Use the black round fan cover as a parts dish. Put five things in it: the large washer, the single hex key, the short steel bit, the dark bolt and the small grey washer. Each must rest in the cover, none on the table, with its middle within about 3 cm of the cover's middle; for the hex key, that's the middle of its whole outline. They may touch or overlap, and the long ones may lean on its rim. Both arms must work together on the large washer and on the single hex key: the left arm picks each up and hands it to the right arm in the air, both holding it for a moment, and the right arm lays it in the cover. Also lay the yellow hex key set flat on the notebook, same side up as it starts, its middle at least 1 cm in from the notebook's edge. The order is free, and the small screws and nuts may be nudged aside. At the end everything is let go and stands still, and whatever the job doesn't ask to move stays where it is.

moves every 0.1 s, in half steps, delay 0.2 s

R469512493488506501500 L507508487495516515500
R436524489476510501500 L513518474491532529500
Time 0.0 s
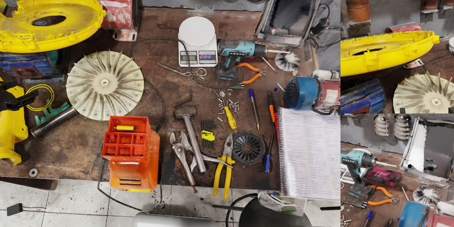C570 R618637307476559577595498532062e621623207 L408634317534556575591501458062e393621218

R402536484466512498500 L519522454486548542500
R387540482460516498500 L522526439483556548500
R375540479457514496500 L517526430483562550490
R377536481459514496500 L510524427485564550490
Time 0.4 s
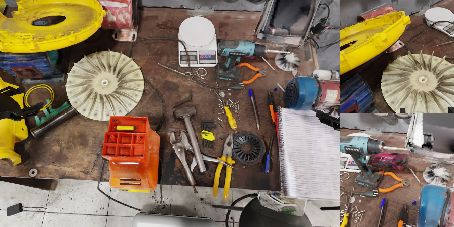C570 R603644304481573565598507520062e621620212 L411640310538570561574516435062e391615221

R376534483460514498500 L496526424485564548487
R374532485460514498500 L488526425485566548492
R370534486458514500500 L474528428487568546489
R367536482458516502500 L463530434489572545493e496454498
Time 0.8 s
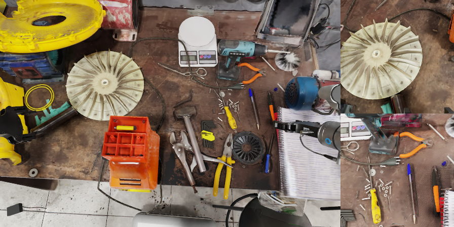C570 R579654298488591540599511503062e615611233 L413646294532588535527526407049e390605225

R365542480458516502500e393474590 L447538439486572544494e495458492
R365546478458514502500e389478574 L434536447488572541500
R378552483462514504500 L423546458490570539500
R385564482464514504500 L420558462488568537500
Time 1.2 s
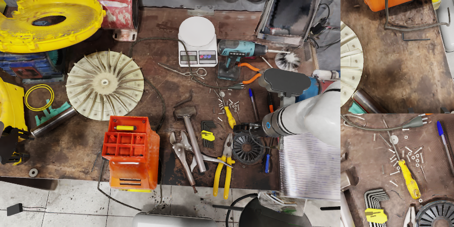C570 R551664294491599508598510483062e593607254 L402655280512599511461515409039e390598225

R424566486476510503500 L443560478492542523500e494504483
R457560490488504501500 L471556491497520510500e494510483
R487536495 L488530497498508504500
R496514496 L498512498
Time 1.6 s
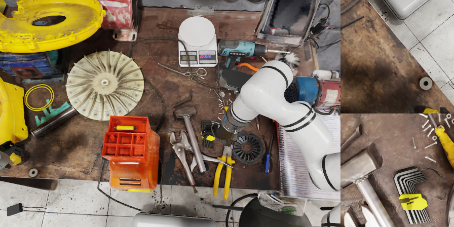C570 R535677291489599492596508475062e578608261 L391666275497600504431501427039e389598223

hold
hold
hold
R498510518500490500500 L503514490500510500500
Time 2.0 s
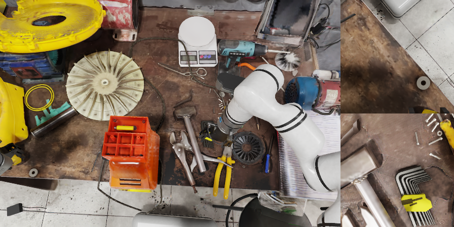C570 R534678291489599491596508475062e576610261 L390668274496600504431500428039e389599222

R496520535502478500500 L506528477500520500500
R492528535504474500500 L507542471500528500500
R491536527506470499500 L507548475500530500500
R495536513504482500500 L506552481500528500500
R496530502 L505554487498528498500
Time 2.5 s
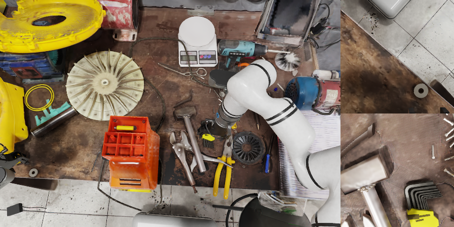C570 R534683297491599492599508491062e572609262 L391674271496600505420500440039e388602217

R500518500 L503554492498516498500
R500506500 L502552496
L504544498
L504536498
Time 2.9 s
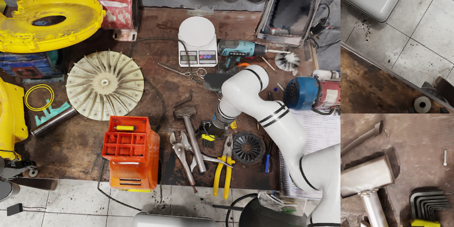C570 R533688298491599492600509496062e571611262 L392684269497600504412500452039e388607214

L502522500
L502514498
L500508500
L500508500
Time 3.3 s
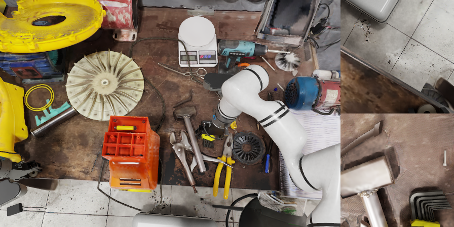C570 R533688298491599492600509496062e571611262 L392689269497600504412500453039e388610214

L500508500
L500508500
L500508500
L500508500
L500508500
L500508500
R500500500500500500472 L500506500500498500473
R500500500500500500472 L500506500500498500473
R500500500500500500481 L502504496500498500482
R500500500500500500483 L502502496500500500488
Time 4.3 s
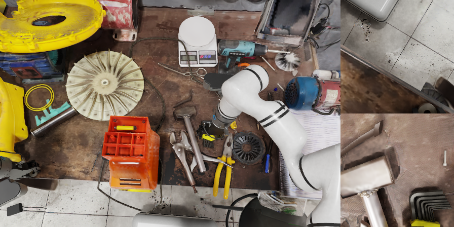C570 R533688298491599492600509496052e571611262 L392690269497600505412500452027e389610214

R500482500500500500483 L502502496500500500488
R500464500500500500483 L502504496500500498488
R498436502 L502486496
R498418502 L502466496
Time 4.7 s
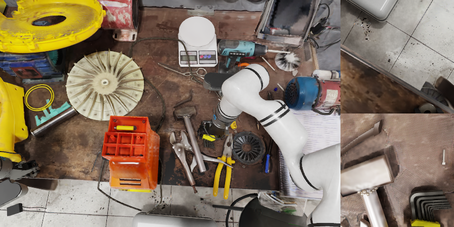C570 R534685297492599492600508496051e571609262 L392690269497600505412500452024e388610214

R498444504 L515444506494474499490
R498480504 L532432517492448497490
L551436529489428493490
L559446530485412490490
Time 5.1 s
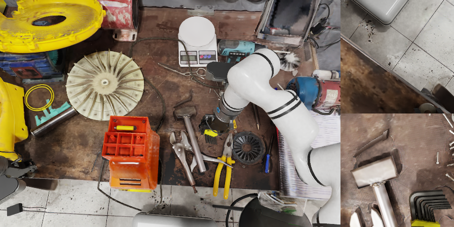C570 R533675298491599492600508496051e570604263 L394683269499600502420500440024e389607217

L568452533485408488490
L572456533485408488490
L570460531483408488490
L569462529483408488490e521472542
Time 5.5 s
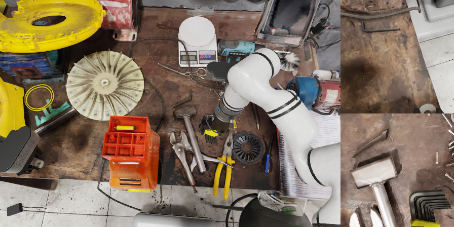C570 R533675298491599492600508496051e570604263 L408671275509599492483494402024e393603232

L569460529483408488490e515470529
L562454532483406490490
L559452528481408488490
L561450526481410488490
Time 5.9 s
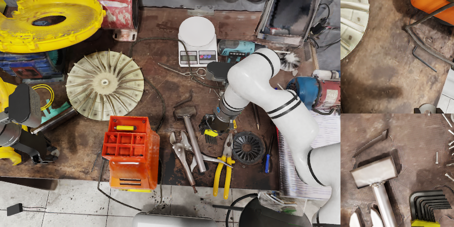C570 R533675298491599492600508496051e570604263 L421664281524597490550479416024e397599239

L561446524479408488490
L561442522478410486490e493470489
L558436520478410486490e488464483
L552430521479410488490
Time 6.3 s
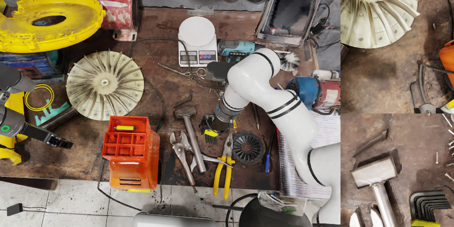C570 R533675298491599492600508496051e570604263 L433655285536593495586464464024e398597241

L544438515481426490490
L535448510485440492490
L519470506493470495490
L504488502
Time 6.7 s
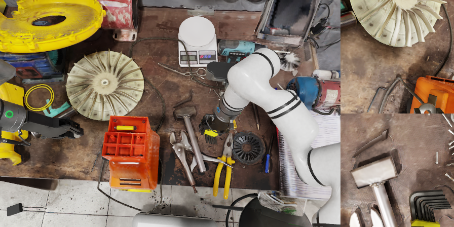C570 R533675298491599492600508496051e570604263 L444641288545589506584456531024e396591238

hold
hold
hold
R514476499500496500490 L500484504
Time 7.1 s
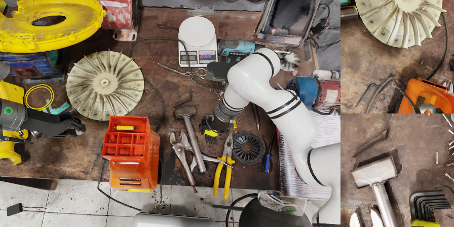C570 R533675298491599492600508496051e571603263 L445640289546589507583455533024e396589238

R526452497500492500490 L503468510504498498490
R572454498502478500490 L521460532513498491490
R610472494502466500490 L533462547518496484490
R640494489500464498490 L550468559522498476490
R640504489500462498490 L561474562523500471490
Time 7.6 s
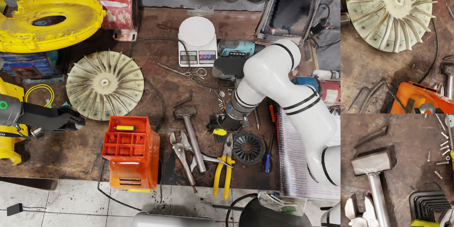C570 R545667296492599491599509513051e578600261 L448633294550585514580448531024e397589238

R638508490500462498490 L572478553523502465490
R639508487500462498490 L581478544520506460490
R639506487500464498490 L585476525514510458490
R641506487500464498490 L590472513510514457490
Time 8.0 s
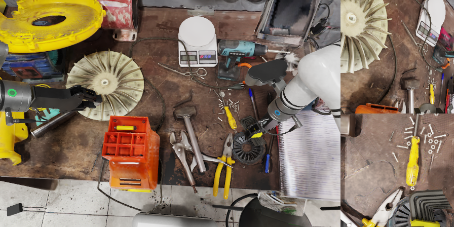C570 R572668294496599489590509544051e593600256 L462627306568568526566427519024e397597239

R637512488500464498490 L590466495506518457490
R637518488500466498490 L587464485502520458490
R608536491500474500490 L584462473500522460490
R580552492500484498490 L583460467500522462490
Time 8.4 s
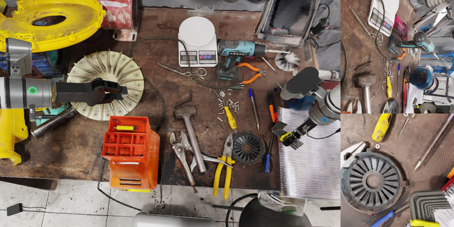C570 R598671292499599488572509569051e602599250 L479620306588544520543410508024e401609243

R538552494500492500490 L583460463500522464490
R514546495 L583462463498522464490
R502526500500500500514 L579466468500520466490
R502510500500500498511 L574470474501518468490
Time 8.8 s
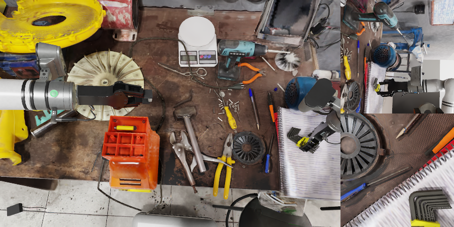C570 R608679291500599488567508573051e604601248 L493614300597523507523403503024e407617246

R504502500500500498510 L561480486501512474490
L552486493502508478490
L528492497501504488490
L512496497
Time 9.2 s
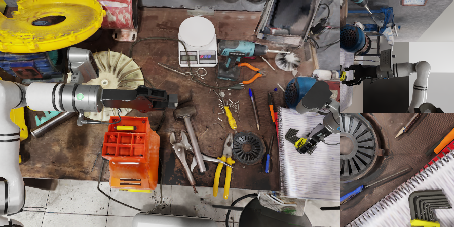C570 R608681291501599488568508573061e605602248 L507608295600502497502400500024e415626249

hold
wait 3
R500470500
R498440500
R465410508510496515500
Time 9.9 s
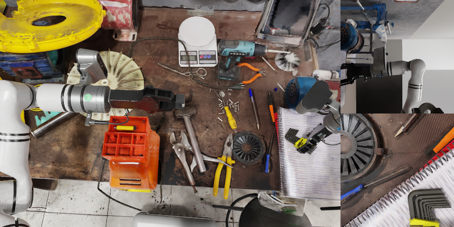C570 R608680291501599488567508573061e605601248 L509608295600501496501400500024e418627250

R433398509519492530500
R410406507524490542491
R400420506527488547491
R392430505528486551489
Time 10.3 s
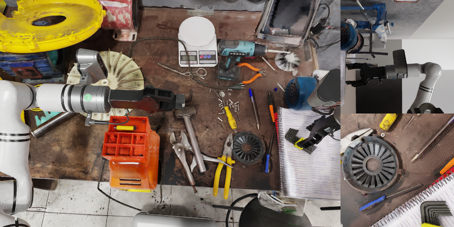C570 R598663293486599497562511577060e608596245 L509608295600500496500400500024e418627250

R390432506528486551494
R386434506528486553492
R382436504528484557494
R384436502526482558495
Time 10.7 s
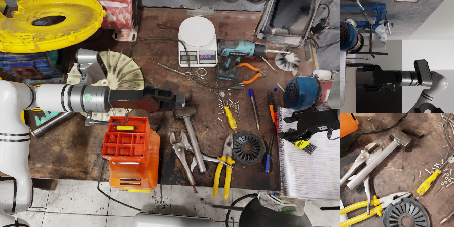C570 R574648295451586513549515586048e615600237 L509608295600500496500400500024e418627250

R384434502526480560500
R381428500527478562500
R383426498525478562500
R387420496523476562500
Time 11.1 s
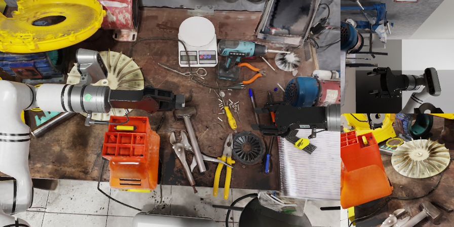C570 R551633296419555519530513595043e614613235 L509608295600500496500400500024e418627250

R391418495523476562500
R409430495518480552500
R427444494512482541500
R461468496506490521500
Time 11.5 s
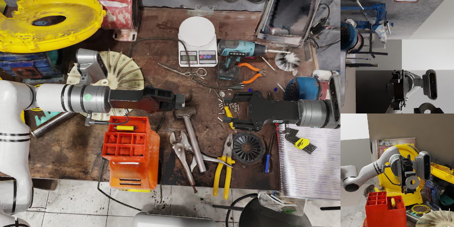C570 R527616295401510508509503600042e603627239 L509608295600500496500400500024e418627250

R486488497501496508500
R500496500
hold
hold
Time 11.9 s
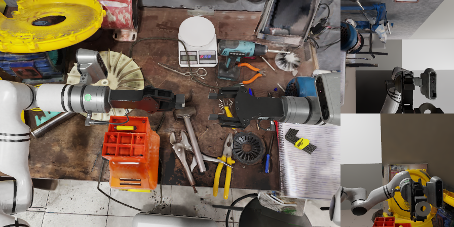C570 R522613295400500504504501600042e597630242 L509608295600500496500400500024e418627250

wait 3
R482486502
R466474504
R446476502
R434486503
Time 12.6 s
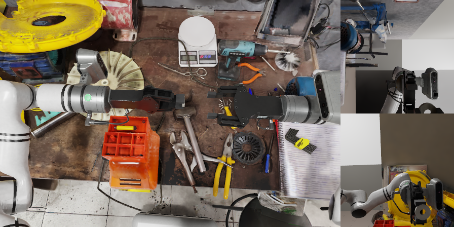C570 R519609295400500504504501600042e596630243 L509608295600500496500400500024e418627250

R440494500
R452498499
R476500501502498500468
R492500499502498500468
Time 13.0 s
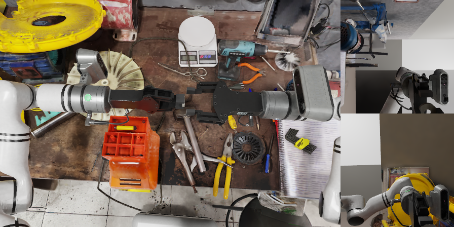C570 R509608296400500504504500600042e593631245 L509608295600500496500400500024e418627250

R500500500500500500479
R500500500500500500488
R500500500500500500488
R500500498500500500488
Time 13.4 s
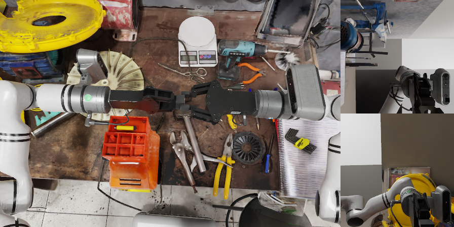C570 R507608296400500504504500600024e591632245 L509608295600500496500400500024e418627250

hold
hold
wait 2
L498500502500500500516
L498500502500500500516
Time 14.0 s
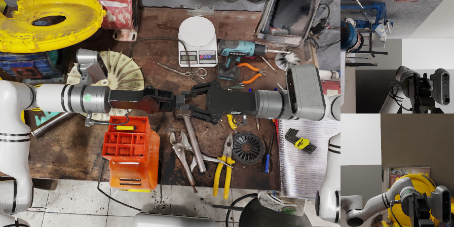C570 R507608296400500504504500600024e591632245 L509608295600500496500400500024e418627250

L500500500500500500513
L502500496
L502500496
hold
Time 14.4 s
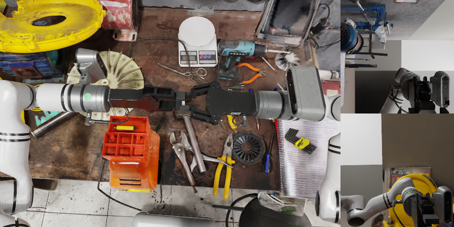C570 R507608295400500503503499600024e592632245 L509608296600500496500400500038e417627250

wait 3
R532504501498502498490 L470502501
R562506499 L440504504500498502500
R592540496493508475490 L409528534504488520500
R604574493487512453490 L395552553506482538500
R600598492484516439490 L389570558507482552492
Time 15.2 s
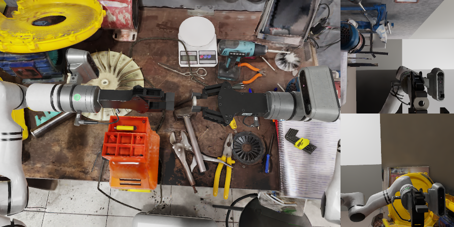C570 R517611295400506505506503600024e597629243 L499611297600505498505400499039e414623249

R590608491481518434490 L393578552508486557492
R581610487483518429490 L391582536508492561490
R579606490483516429490 L392584521506496562494
R579604490483516429490 L393586497505502562492
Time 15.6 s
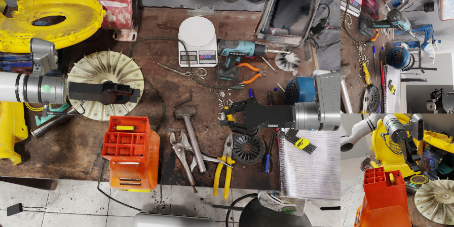C570 R535632293414550513521512597024e608620239 L477627306590543508543410495030e407609250

R577600490483516431490 L395586479503506562494
R577598490483514431490 L403586456500510560493
R577598490483514431490 L411584441500514558495
R576602492483514433490 L419586422500514556500
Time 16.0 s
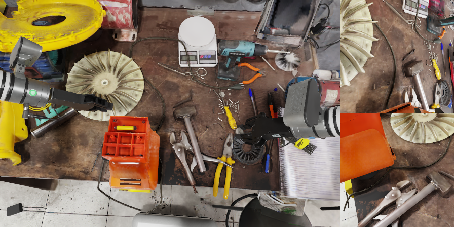C570 R551655291450586511539512591024e610611240 L457646303564577506577437491021e404600248

R573606490483514435490 L428586411500514556500
R553602492487510451490 L441586402499514552500
R532594497490504467490 L451586399499514550500
R514572499494502485490 L465588401499514546500e485528471
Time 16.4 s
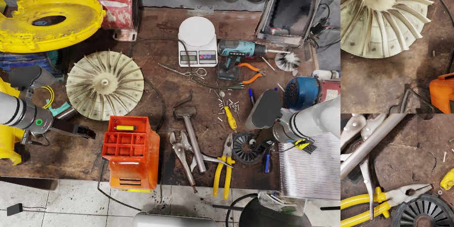C570 R565674289489599503552503586024e606608246 L444661288534594501593467484019e398600241

R500550500 L476590406500512540500e494538485
R500524500500500500514 L493580434501510524500
R500510498500500498511 L502568464501506510500
R500500500500500498508 L505536489
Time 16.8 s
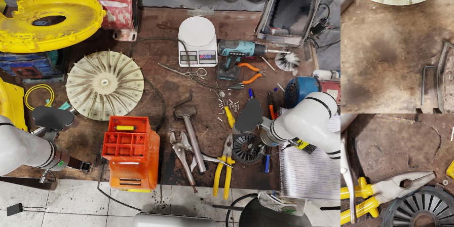C570 R568687288499600500553500585025e602613248 L437678269503600499597497477019e395604236

L505514493
hold
hold
hold
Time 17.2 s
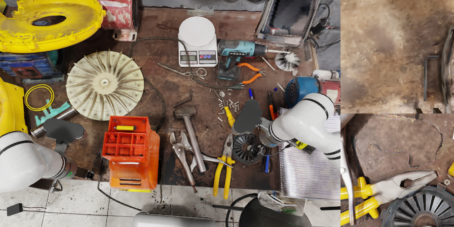C570 R568688288500600500553500585034e601613248 L437685266500600500597500475019e396608236

hold
R500472500 L506504515
R500442500 L509508531500502500500
R472430537510476495500 L512512541
R445434566515452490500 L514516539500504500500
R417460589519436488495 L511520525
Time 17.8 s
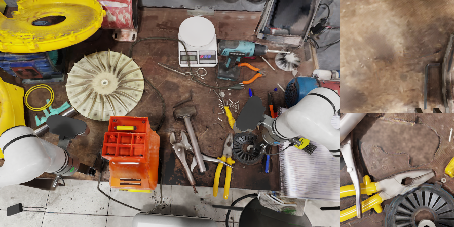C570 R567681289501600500550500586034e599610250 L438686270500600500597500475019e397609237

R410484596521430486495 L507520511
R402494599521426486494 L502516502
R400494599521426486500 L500514500
R400494599521428486500 L500510500500500500482
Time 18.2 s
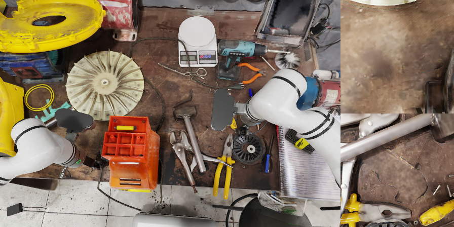C570 R550674309507598517498483599029e583603260 L440690274500600500596500474019e400612240

R400494597521428486500 L500508500500500500482
R405504592519430488500 L500504498500500500492
R409516588517434488500
R440534557511460493500 L500484500
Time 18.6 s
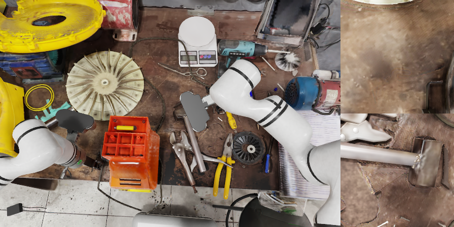C570 R533674327505595532452474584027e568601263 L440691274500600500596500474003e400612240

R465548526506482497500 L500466500
R489534507502494498500 L498436502
R496514502 L496420502
R498502502 L494446505
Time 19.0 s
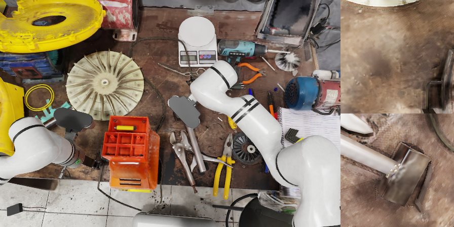C570 R523681337500592539431472566027e557603263 L440684274501600499597499474003e400609241

L494480503
L496498498
hold
hold
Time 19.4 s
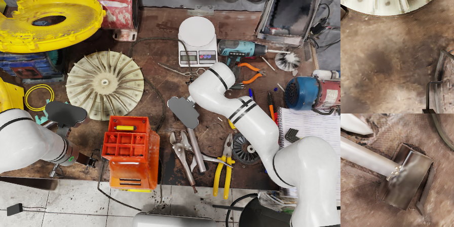C570 R523681337500592539431472567027e556604263 L440678274500600500596500474003e399605242

R489506491500498500500
R478512482
R478524478500496500500
R486530483500494498500
R495530490
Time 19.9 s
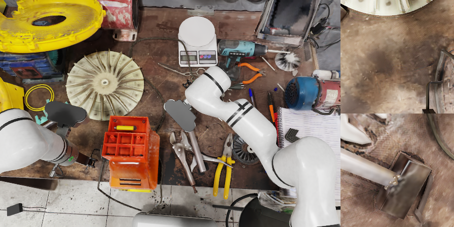C570 R519683335500592540430471565027e556605263 L440678274500600500596500474003e399605242

R496526496
R500520498
R502514498
R504510500498502500473
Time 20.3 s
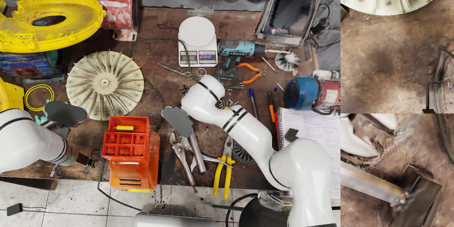C570 R518688334499592540428472564027e556608262 L440678274500600500596500474003e399605242

R502508500498502500473
R500504500500500500484
R498502498500500500490
R498484498500500500490
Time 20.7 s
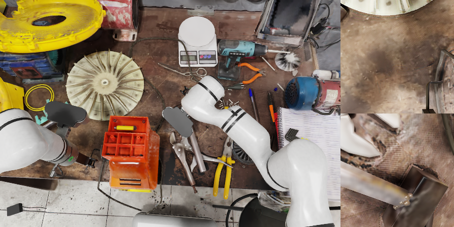C570 R519689334500592540429472564010e555608262 L440678274500600500596500474003e399605242

R500466498500500500490
R500436502
R502418502
R500442504
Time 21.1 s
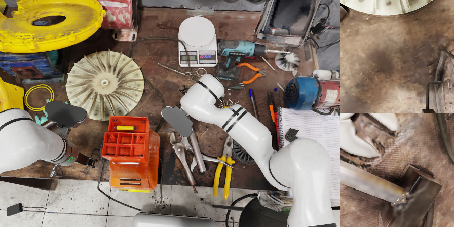C570 R518685333500592539428473564010e556606262 L440678274500600500596500474003e399605242

R500478504
hold
hold
hold
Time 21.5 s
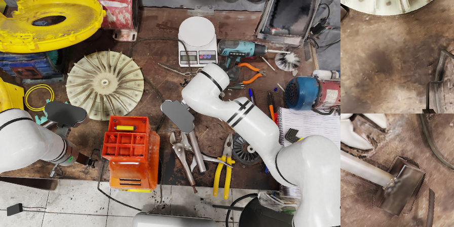C570 R518676334500592540428472564010e557601263 L440678274500600500596500474003e399604242

hold
R515476488498506500490 L503474508500500496498
R526452479496512498490 L506450515501502494498
R564464457492526497490 L513428549508506481498
R594486434487538495490 L523420570509510469498
R614508420485542492490 L531418585512508461498
R616514419485544492490 L541420586513510454498
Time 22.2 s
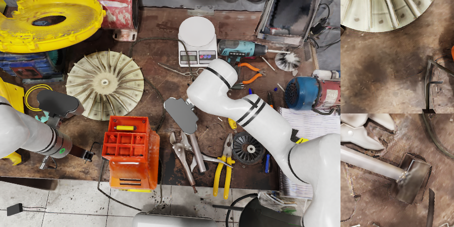C570 R529670324508594533441478577010e564598263 L443665282513599503594488467003e400600243

R614518418483544494490 L549420585513510450498
R616516417483546494490 L559422580512512446498
R614518418485546494490 L574422569514514442498
R612522416485544492490 L581422560514516442498
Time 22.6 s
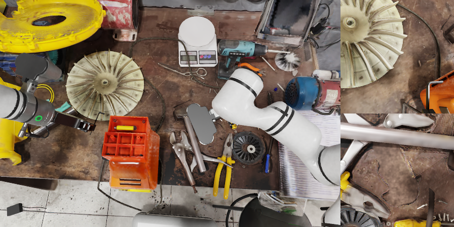C570 R549673309520596520464488593010e575600262 L451650297542590509583465457003e401598245

R589540432487534493490 L591422541514516440498
R567556451490526497490 L599422526514516440498
R535554474494514499490 L601428505514518442498
R513544491 L604430493512516444498
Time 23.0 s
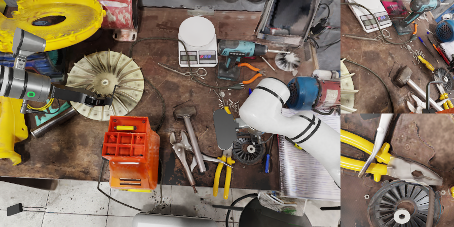C570 R568679295527596504491498600010e586603259 L467634307576565510557442442003e407601251

R498526498500500500514 L606438477511516449498
R500510498500500500509 L605442465511516453498
R500502500500500502507 L604446455511516455498
L600450453510514457498
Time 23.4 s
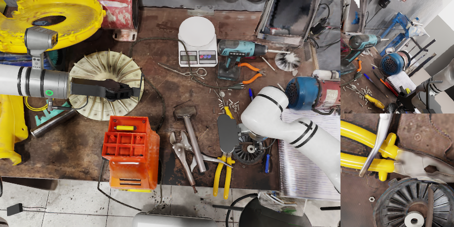C570 R571686293528596501495500600019e588608257 L490617304596527504522433429003e413614252

L584460457508512465498
L571466464507510471498
L538480482502504484498
L513494493499502494498
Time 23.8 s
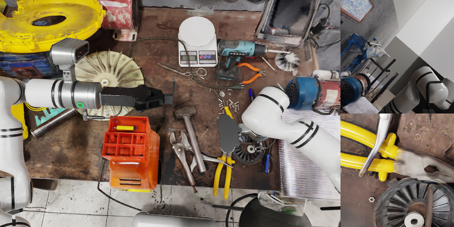C570 R571686293528596501495500600019e589608257 L507608296600503497499436423003e419626251

hold
hold
hold
hold
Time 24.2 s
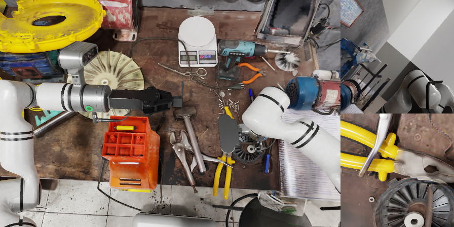C570 R571686293527596501495500600019e589607257 L509608295600501496497436423003e421629251

R498468500
R498436500
R473402507498512522500
R447388510496522543500
R433392515496528557500
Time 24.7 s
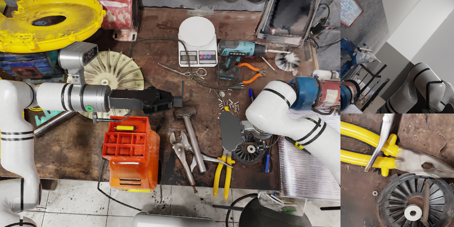C570 R568676292521598499497502600019e590602257 L509608295600500496497436424003e421629251

R427408512493530563500
R427418512491532565500
R429424512491530565500
R429426510489530568500
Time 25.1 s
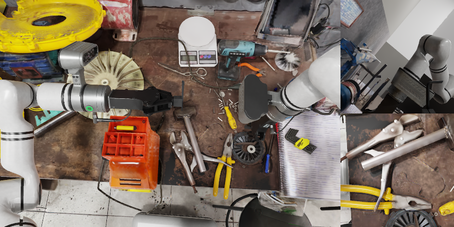C570 R552655295476597495516509598019e594597255 L509608295600500496497436424003e421629251

R431426509487530568500
R434424507485528568500
R434424505483524568500
R440420502481522568500
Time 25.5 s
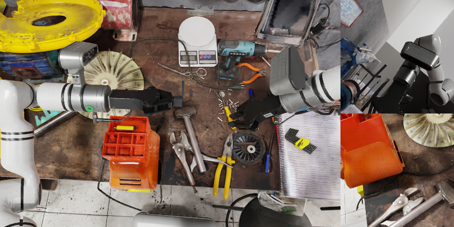C570 R539641297437577497526524594019e599600252 L509608295600500496497436424003e421629251

R444416500479520569500e517568472
R451410495477514569500
R457406494477512569500
R469418493480508558500
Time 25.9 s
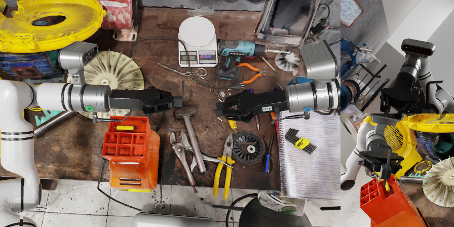C570 R526620297405532502519551584019e602614247 L509608295600500496497436424003e421629251

R479434490483504548500
R489466493491500525500
R496494496497498508500
hold
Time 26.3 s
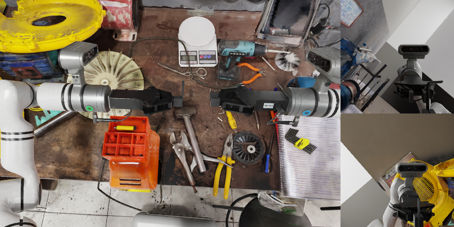C570 R521606296400501504504564577019e601624243 L509608295600500496497436424003e421629251

hold
hold
hold
hold
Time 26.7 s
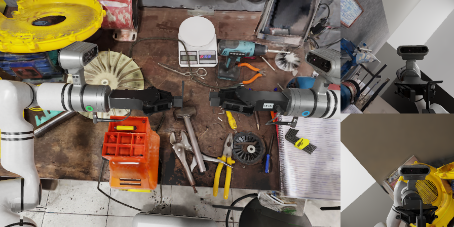C570 R521606296400500504503564577019e600625244 L509608295600500496497436424003e421629251

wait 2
R481492508
R461482516
R439482516
R429488512
R438494505
R452496501
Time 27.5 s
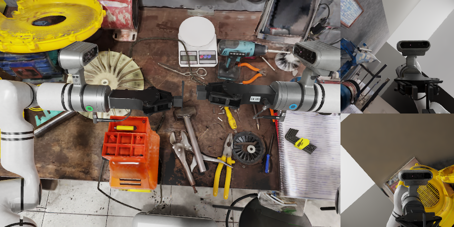C570 R513604299400500504503564576019e597624246 L509608295600500496497436424003e421629251

R474500501500502500481
R490500499500500500481
R500500500500500500490
hold
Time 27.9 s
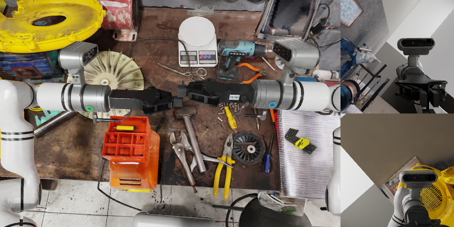C570 R504603299400500504503564577006e594625248 L509608295600500496497436424003e421629251

hold
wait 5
L500500502500498500516
L500500502500498500516
L500500500500500500513
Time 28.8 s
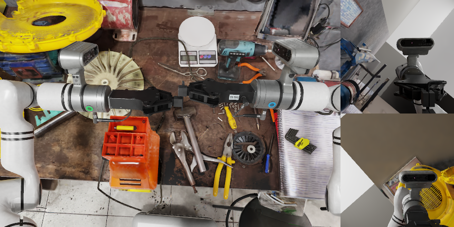C570 R504603299400500504503564577003e593626248 L509608295600500496497436424004e421629251

hold
hold
hold
hold
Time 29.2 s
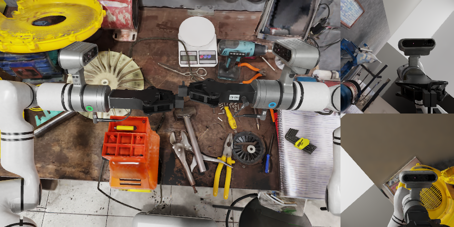C570 R504603299400500504503564577003e595625248 L509608295600500496497436424018e420628251

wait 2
R532504499 L468504503
R564508497502500496497 L436506507498500504500
R582554499509498471497 L423544532495492531500
R582594495521494450497 L427582552494486557500
R574616492525490435497 L442598556493486571505
R565618491525486433497 L453596553494488573505
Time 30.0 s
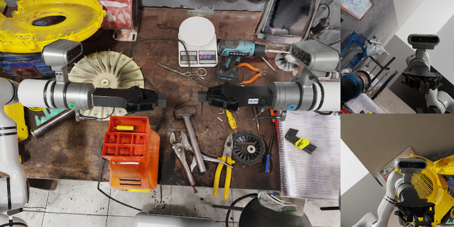C570 R516611298401513502509559580003e598620247 L498614299599514498508434425018e417622252

R563616487523480431497 L456596543494492573505
R565612485521478431497 L456596537494494573500
R567604483521474433497 L454594525493496571500
R570602481521472433497 L454594519495498571500
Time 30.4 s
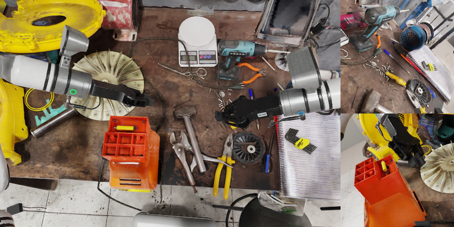C570 R530636295418557497522536591003e602609249 L488637308579562502546444431023e417606258

R576600480519470434497 L450600507496498573500
R580600477517468432497 L454606499493498571500
R580606477517468434497 L459616490495500565500
R578610478517468436497 L465622488496498561500
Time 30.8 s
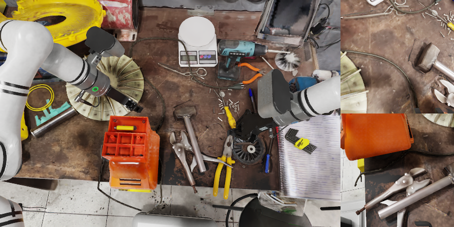C570 R546657291456589494514514598003e601604251 L477658311537593500571472435024e428597264

R558608482511476453497 L483604488498500538500
R539600488509482467497 L501580492500502518500
R517576494504490483497 L500542498
R501554494502496496497e493540495 L500516498
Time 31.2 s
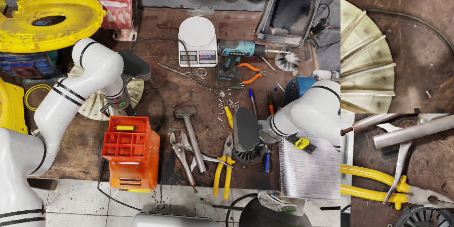C570 R560679287495600499498501600003e600607251 L470680309503600498577497436024e439601267

R496526498500500500514e496526496
R496512496498500500509
R498502500500498500507
hold
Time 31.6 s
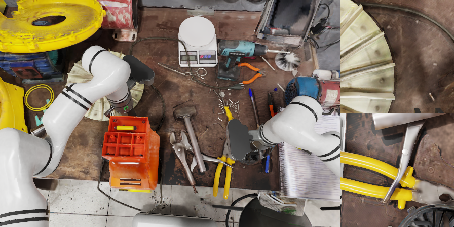C570 R562688287500600500496500600008e599613250 L470683309501600498577498436024e440604267

hold
hold
hold
hold
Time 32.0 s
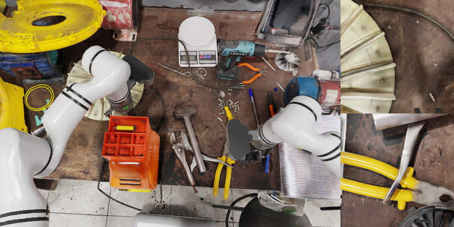C570 R562688287500600500495500600012e599612250 L470683309501600498577498436024e441604267

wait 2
R498474500 L512506501
R498448500 L526512503498498500500
R493440533507532507504 L532520503
R490448561511562513500 L528524501
R490470579516574516508 L514524501
R487486584518578518506 L506520499
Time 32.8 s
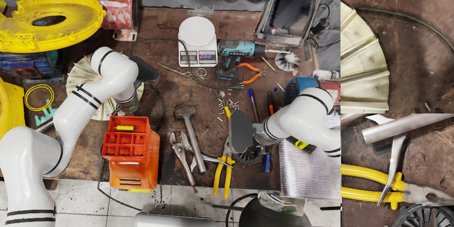C570 R560678292496600504517497598015e599610251 L475687309501600498578498438024e445605267

R486496582518580520509 L502516500
R484498580516580520506 L500514498
R486500578516580518506 L500508500500500500477
R484498580516580518500 L500508500500500500477
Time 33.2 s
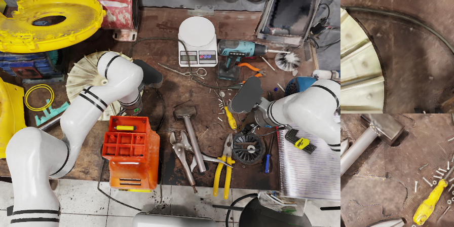C570 R558676309490597522570492571025e597611252 L476690309501600498578498437024e446606267

R480500579516574518500 L502506498498500500487
R482506576516570516500 L500502498498500500495
R483522550511548511500 L500484498500500500495
R487534528507526505500 L500466498500500500495
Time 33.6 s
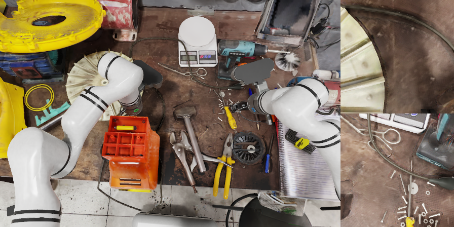C570 R556677325495592538598498519028e592615254 L476691310501600497578498438006e447606267

R493526511500512504500 L500436502
R500510502 L500416504
L500442504
L498476504
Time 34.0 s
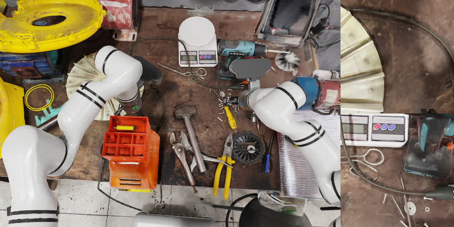C570 R554681329497591540600500508028e588618255 L476683309501600497578497438006e446603268

L498496500
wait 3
R500504522502502500500
R498510542502504500500
R493522551502508500500
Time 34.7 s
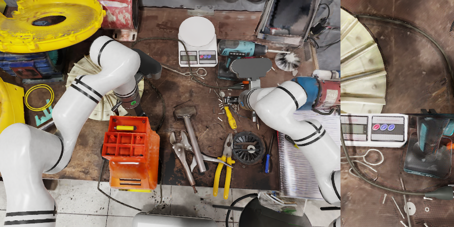C570 R554681330497591541600500507028e586618255 L475678309501600497578498438006e446600268

R491528547504512500500
R491532527502506500500
R493532509
R498524500
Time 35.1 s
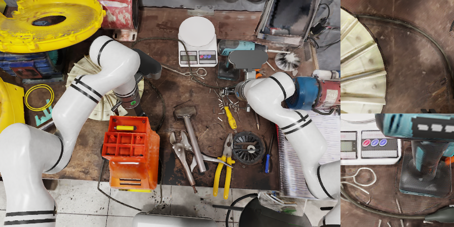C570 R554685339499591542600500502028e581617258 L475678309501600497578498438006e446600268

R500518498
R508510495
R515506490
R527504485
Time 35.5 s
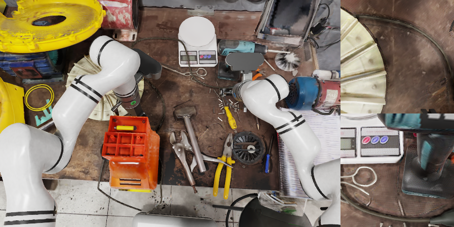C570 R554689340499590543600500502028e580619257 L476678309501600497578498438006e446600268

R532506483
R531506485
R525504487
R515490492
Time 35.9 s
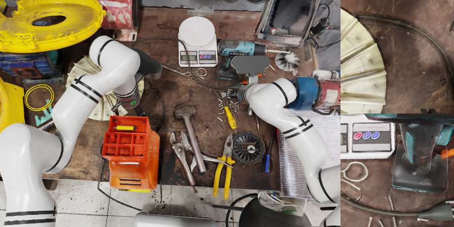C570 R559689337499590543600500502028e584620256 L475678309501600497578498438006e446600268

R508478495
R500482500
R498492500
hold
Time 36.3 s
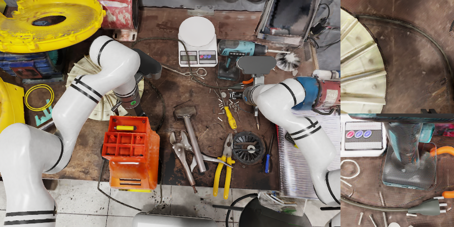C570 R561687336499591542600500502028e586619255 L475678309501600497578498438006e446600268

hold
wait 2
R487500507
R473500515
R462500518
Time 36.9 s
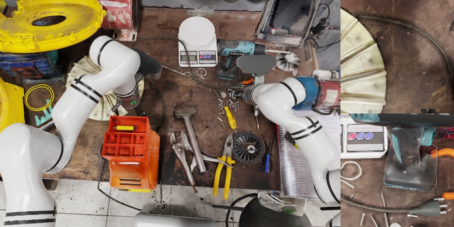C570 R560687336499591542600500502028e586619255 L475678309501600497578498438006e446600268

R462504518
R475510511
R485514506
R494516503
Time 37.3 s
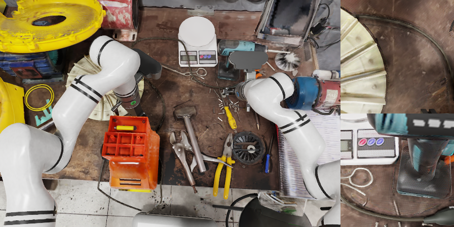C570 R555687339499591542600500501028e580618258 L475678309501600497578498438006e446600268

R496514500
R508508495
R521506490
R529506485
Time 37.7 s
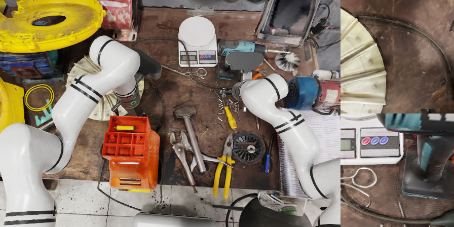C570 R553689340499590543600500502028e580619257 L475678309501600497578498438006e446600268

R533506485
R521506490
R513506493
R505506493
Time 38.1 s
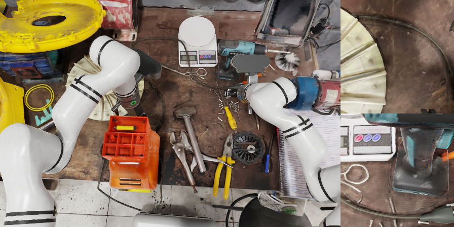C570 R558689339499590543600500502028e583620256 L475678309501600497578498438006e446600268

R504506496
R504506496
R504504496
R504504496
R504504496
R508504497
R510504499
R508496499
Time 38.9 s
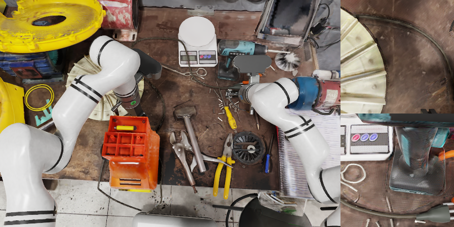C570 R558689338499590543600500502028e584619256 L475678309501600497578498438006e446600268

R506484499
R486486497
R466490498
R466504498
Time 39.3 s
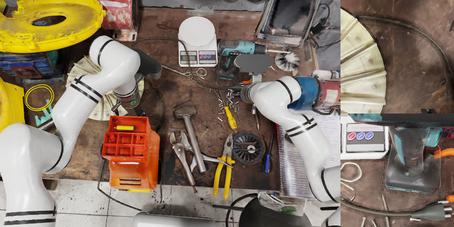C570 R559687338500591542600500501028e583619256 L475678309501600497578498438006e446600268

R478514498
R490516501
R494516501
R500510500
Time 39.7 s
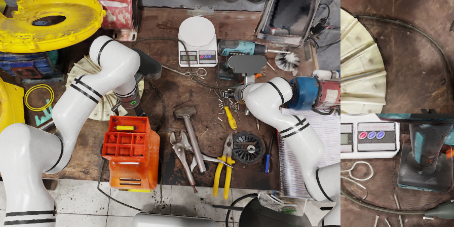C570 R554689337499591542600500502028e582619256 L475678309501600497578498438006e446600268

R500508498
R500508496
R500508496
R500508496
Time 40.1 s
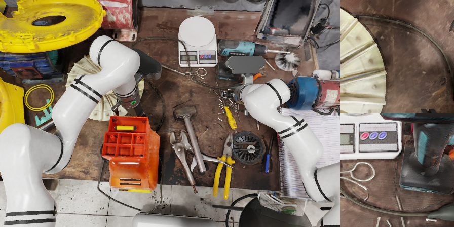C570 R554689338499590543600500502028e581620256 L475678309501600497578498438006e446600268

R500508496
R500508496
R500508496
R499508494498502500480
R499510492498502500480
R497508492498500500487
R497506494498500500490
R497488494498500500490
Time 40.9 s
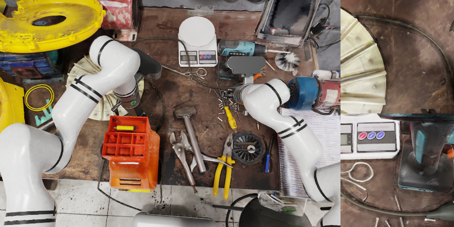C570 R555690338500590543600500501018e581620256 L475678309501600497578498438006e446600268

R497470494498500500490
R498438500
R497416506
R497442506
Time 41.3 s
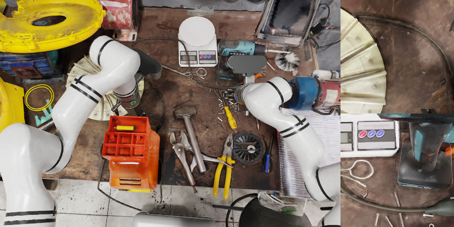C570 R555685336500591541600500501018e582618257 L475678309501600497578498438006e446600268

R497476506
hold
hold
hold
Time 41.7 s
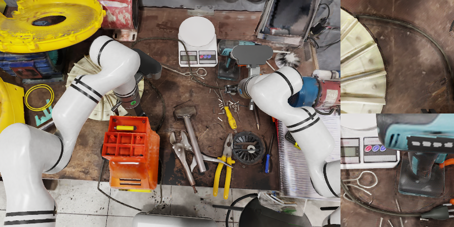C570 R554677337500591542600500501018e583614258 L475678309501600497578498438006e446600268

hold
R503480486
R505464471
R513476432
R519498397
R525518377
R525520377
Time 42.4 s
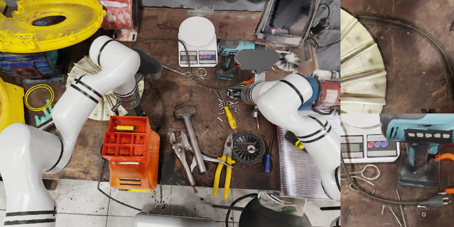C570 R555673327499590543600500501018e589615255 L475678309501600497578498438006e446600268

R525522377
R525522379
R518532406
R513544432
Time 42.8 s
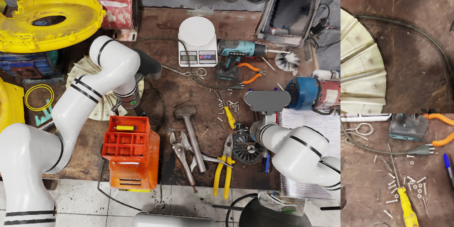C570 R560677299499591542600500501018e601624243 L475678309501600497578498438006e446600268

R506544465
R501540486
R498520498502498502514
R498508498500500502510
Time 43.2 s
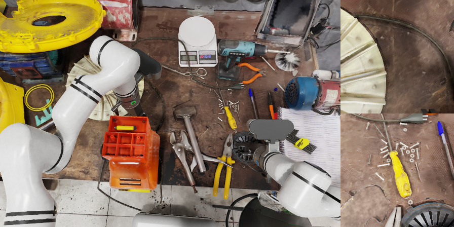C570 R562684291500591542600499501018e605629236 L475678309501600497578498438006e446600268

R498502498500500500508
hold
hold
hold
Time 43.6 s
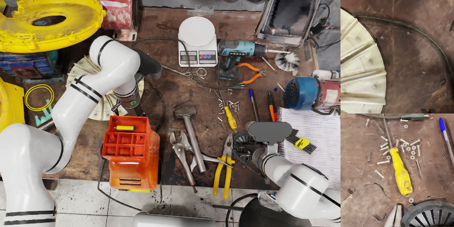C570 R562686291500591542600500501027e605630234 L475678309501600497578498438006e447599268

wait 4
R500468500 L516476502500506498495
R502438500 L530452503502510496495
R549426509492498499500 L581456506505522491495
R593432508480496498500 L615476504507534487495
R634448512476502497500 L644496491506540485495
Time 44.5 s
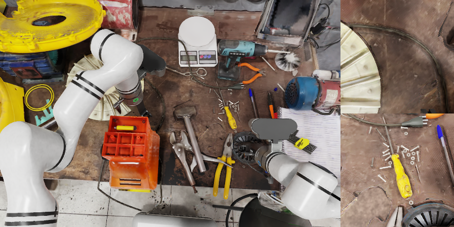C570 R563677290498592540600501504028e607625236 L482671310503600499573497432006e452596268

R640462509472502499500 L643508483509540487495
R642470509472504499500 L642512471511538489495
R636466510472504499500 L639514463511536489495
R608470509478504500500 L636512454511536489495
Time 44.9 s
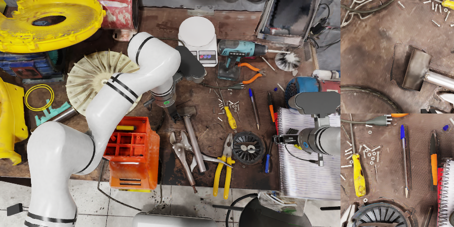C570 R587669292499597523600500506028e614613235 L506671309511599502554496416006e463595267

R581474508484504500500 L633510448513536491495
R541486504492502501500 L633508442515534490495
R512492503 L630510440515532490495
L628516436515530490495
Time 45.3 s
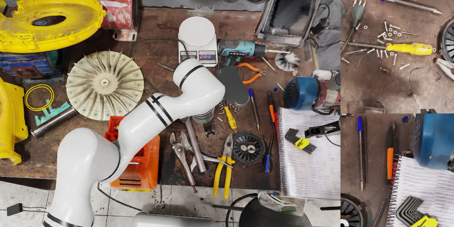C570 R606665294499600509600500505028e614603238 L533673300520598508532501405006e473598264

Re506486495 L626522434515530492495
Re506486495 L603540443512524495495
R504496504 L578556456508518495495
L536556478504510500495
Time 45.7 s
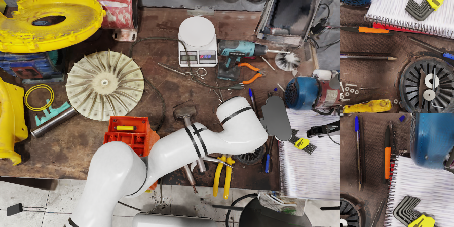C570 R607664294499600509600500505028e614601238 L560677288529595513511511401006e485601257

L513548489
L500528498500500500514
L500512496500500500508
L500504500500498500506
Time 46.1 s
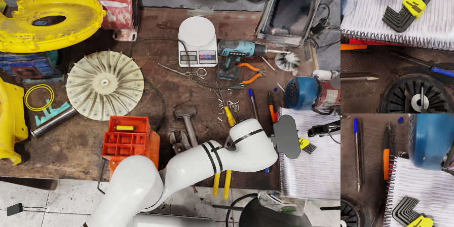C570 R607664294499600509600501505028e614600238 L565685285530594514506512401007e490605254

hold
hold
hold
hold
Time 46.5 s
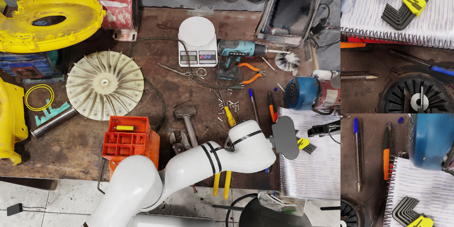C570 R607664294499600509600500505028e614600238 L564686285530594514507512401014e489605254

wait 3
L500470500
L498438500
L469410495492482499511
L439402490482464498511
L437418497484468500508
L448438501488476499500
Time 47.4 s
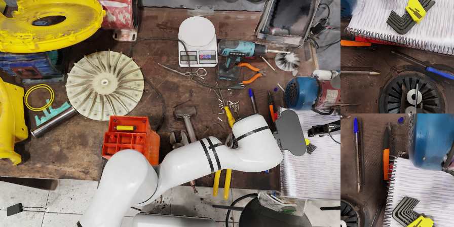C570 R607664294499600509600500505028e614600238 L559672282529595511520505402023e486599257

L474468499494488499500
L488488505
L496498502
hold
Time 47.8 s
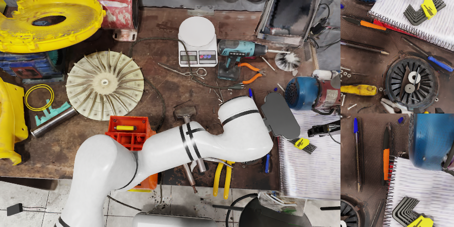C570 R607664294499600509600500505028e614600238 L553664282528596509531500405025e480595261

hold
hold
hold
hold
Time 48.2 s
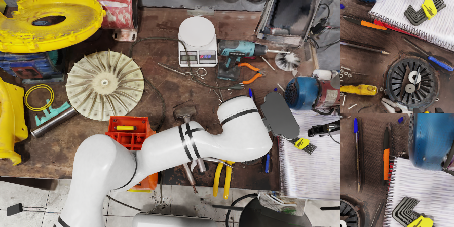C570 R607664294499600509600500505028e614600238 L553664283528596509531500405025e479595261

hold
hold
hold
hold
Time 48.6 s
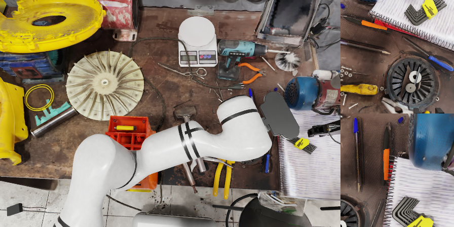C570 R607664294499600509600500505028e614600238 L553664283528596509531500405025e479595261

hold
hold
hold
hold
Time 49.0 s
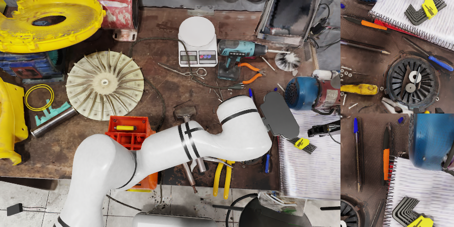C570 R607664294499600509600500505028e614600238 L553664283528596509531500405025e479595261

done
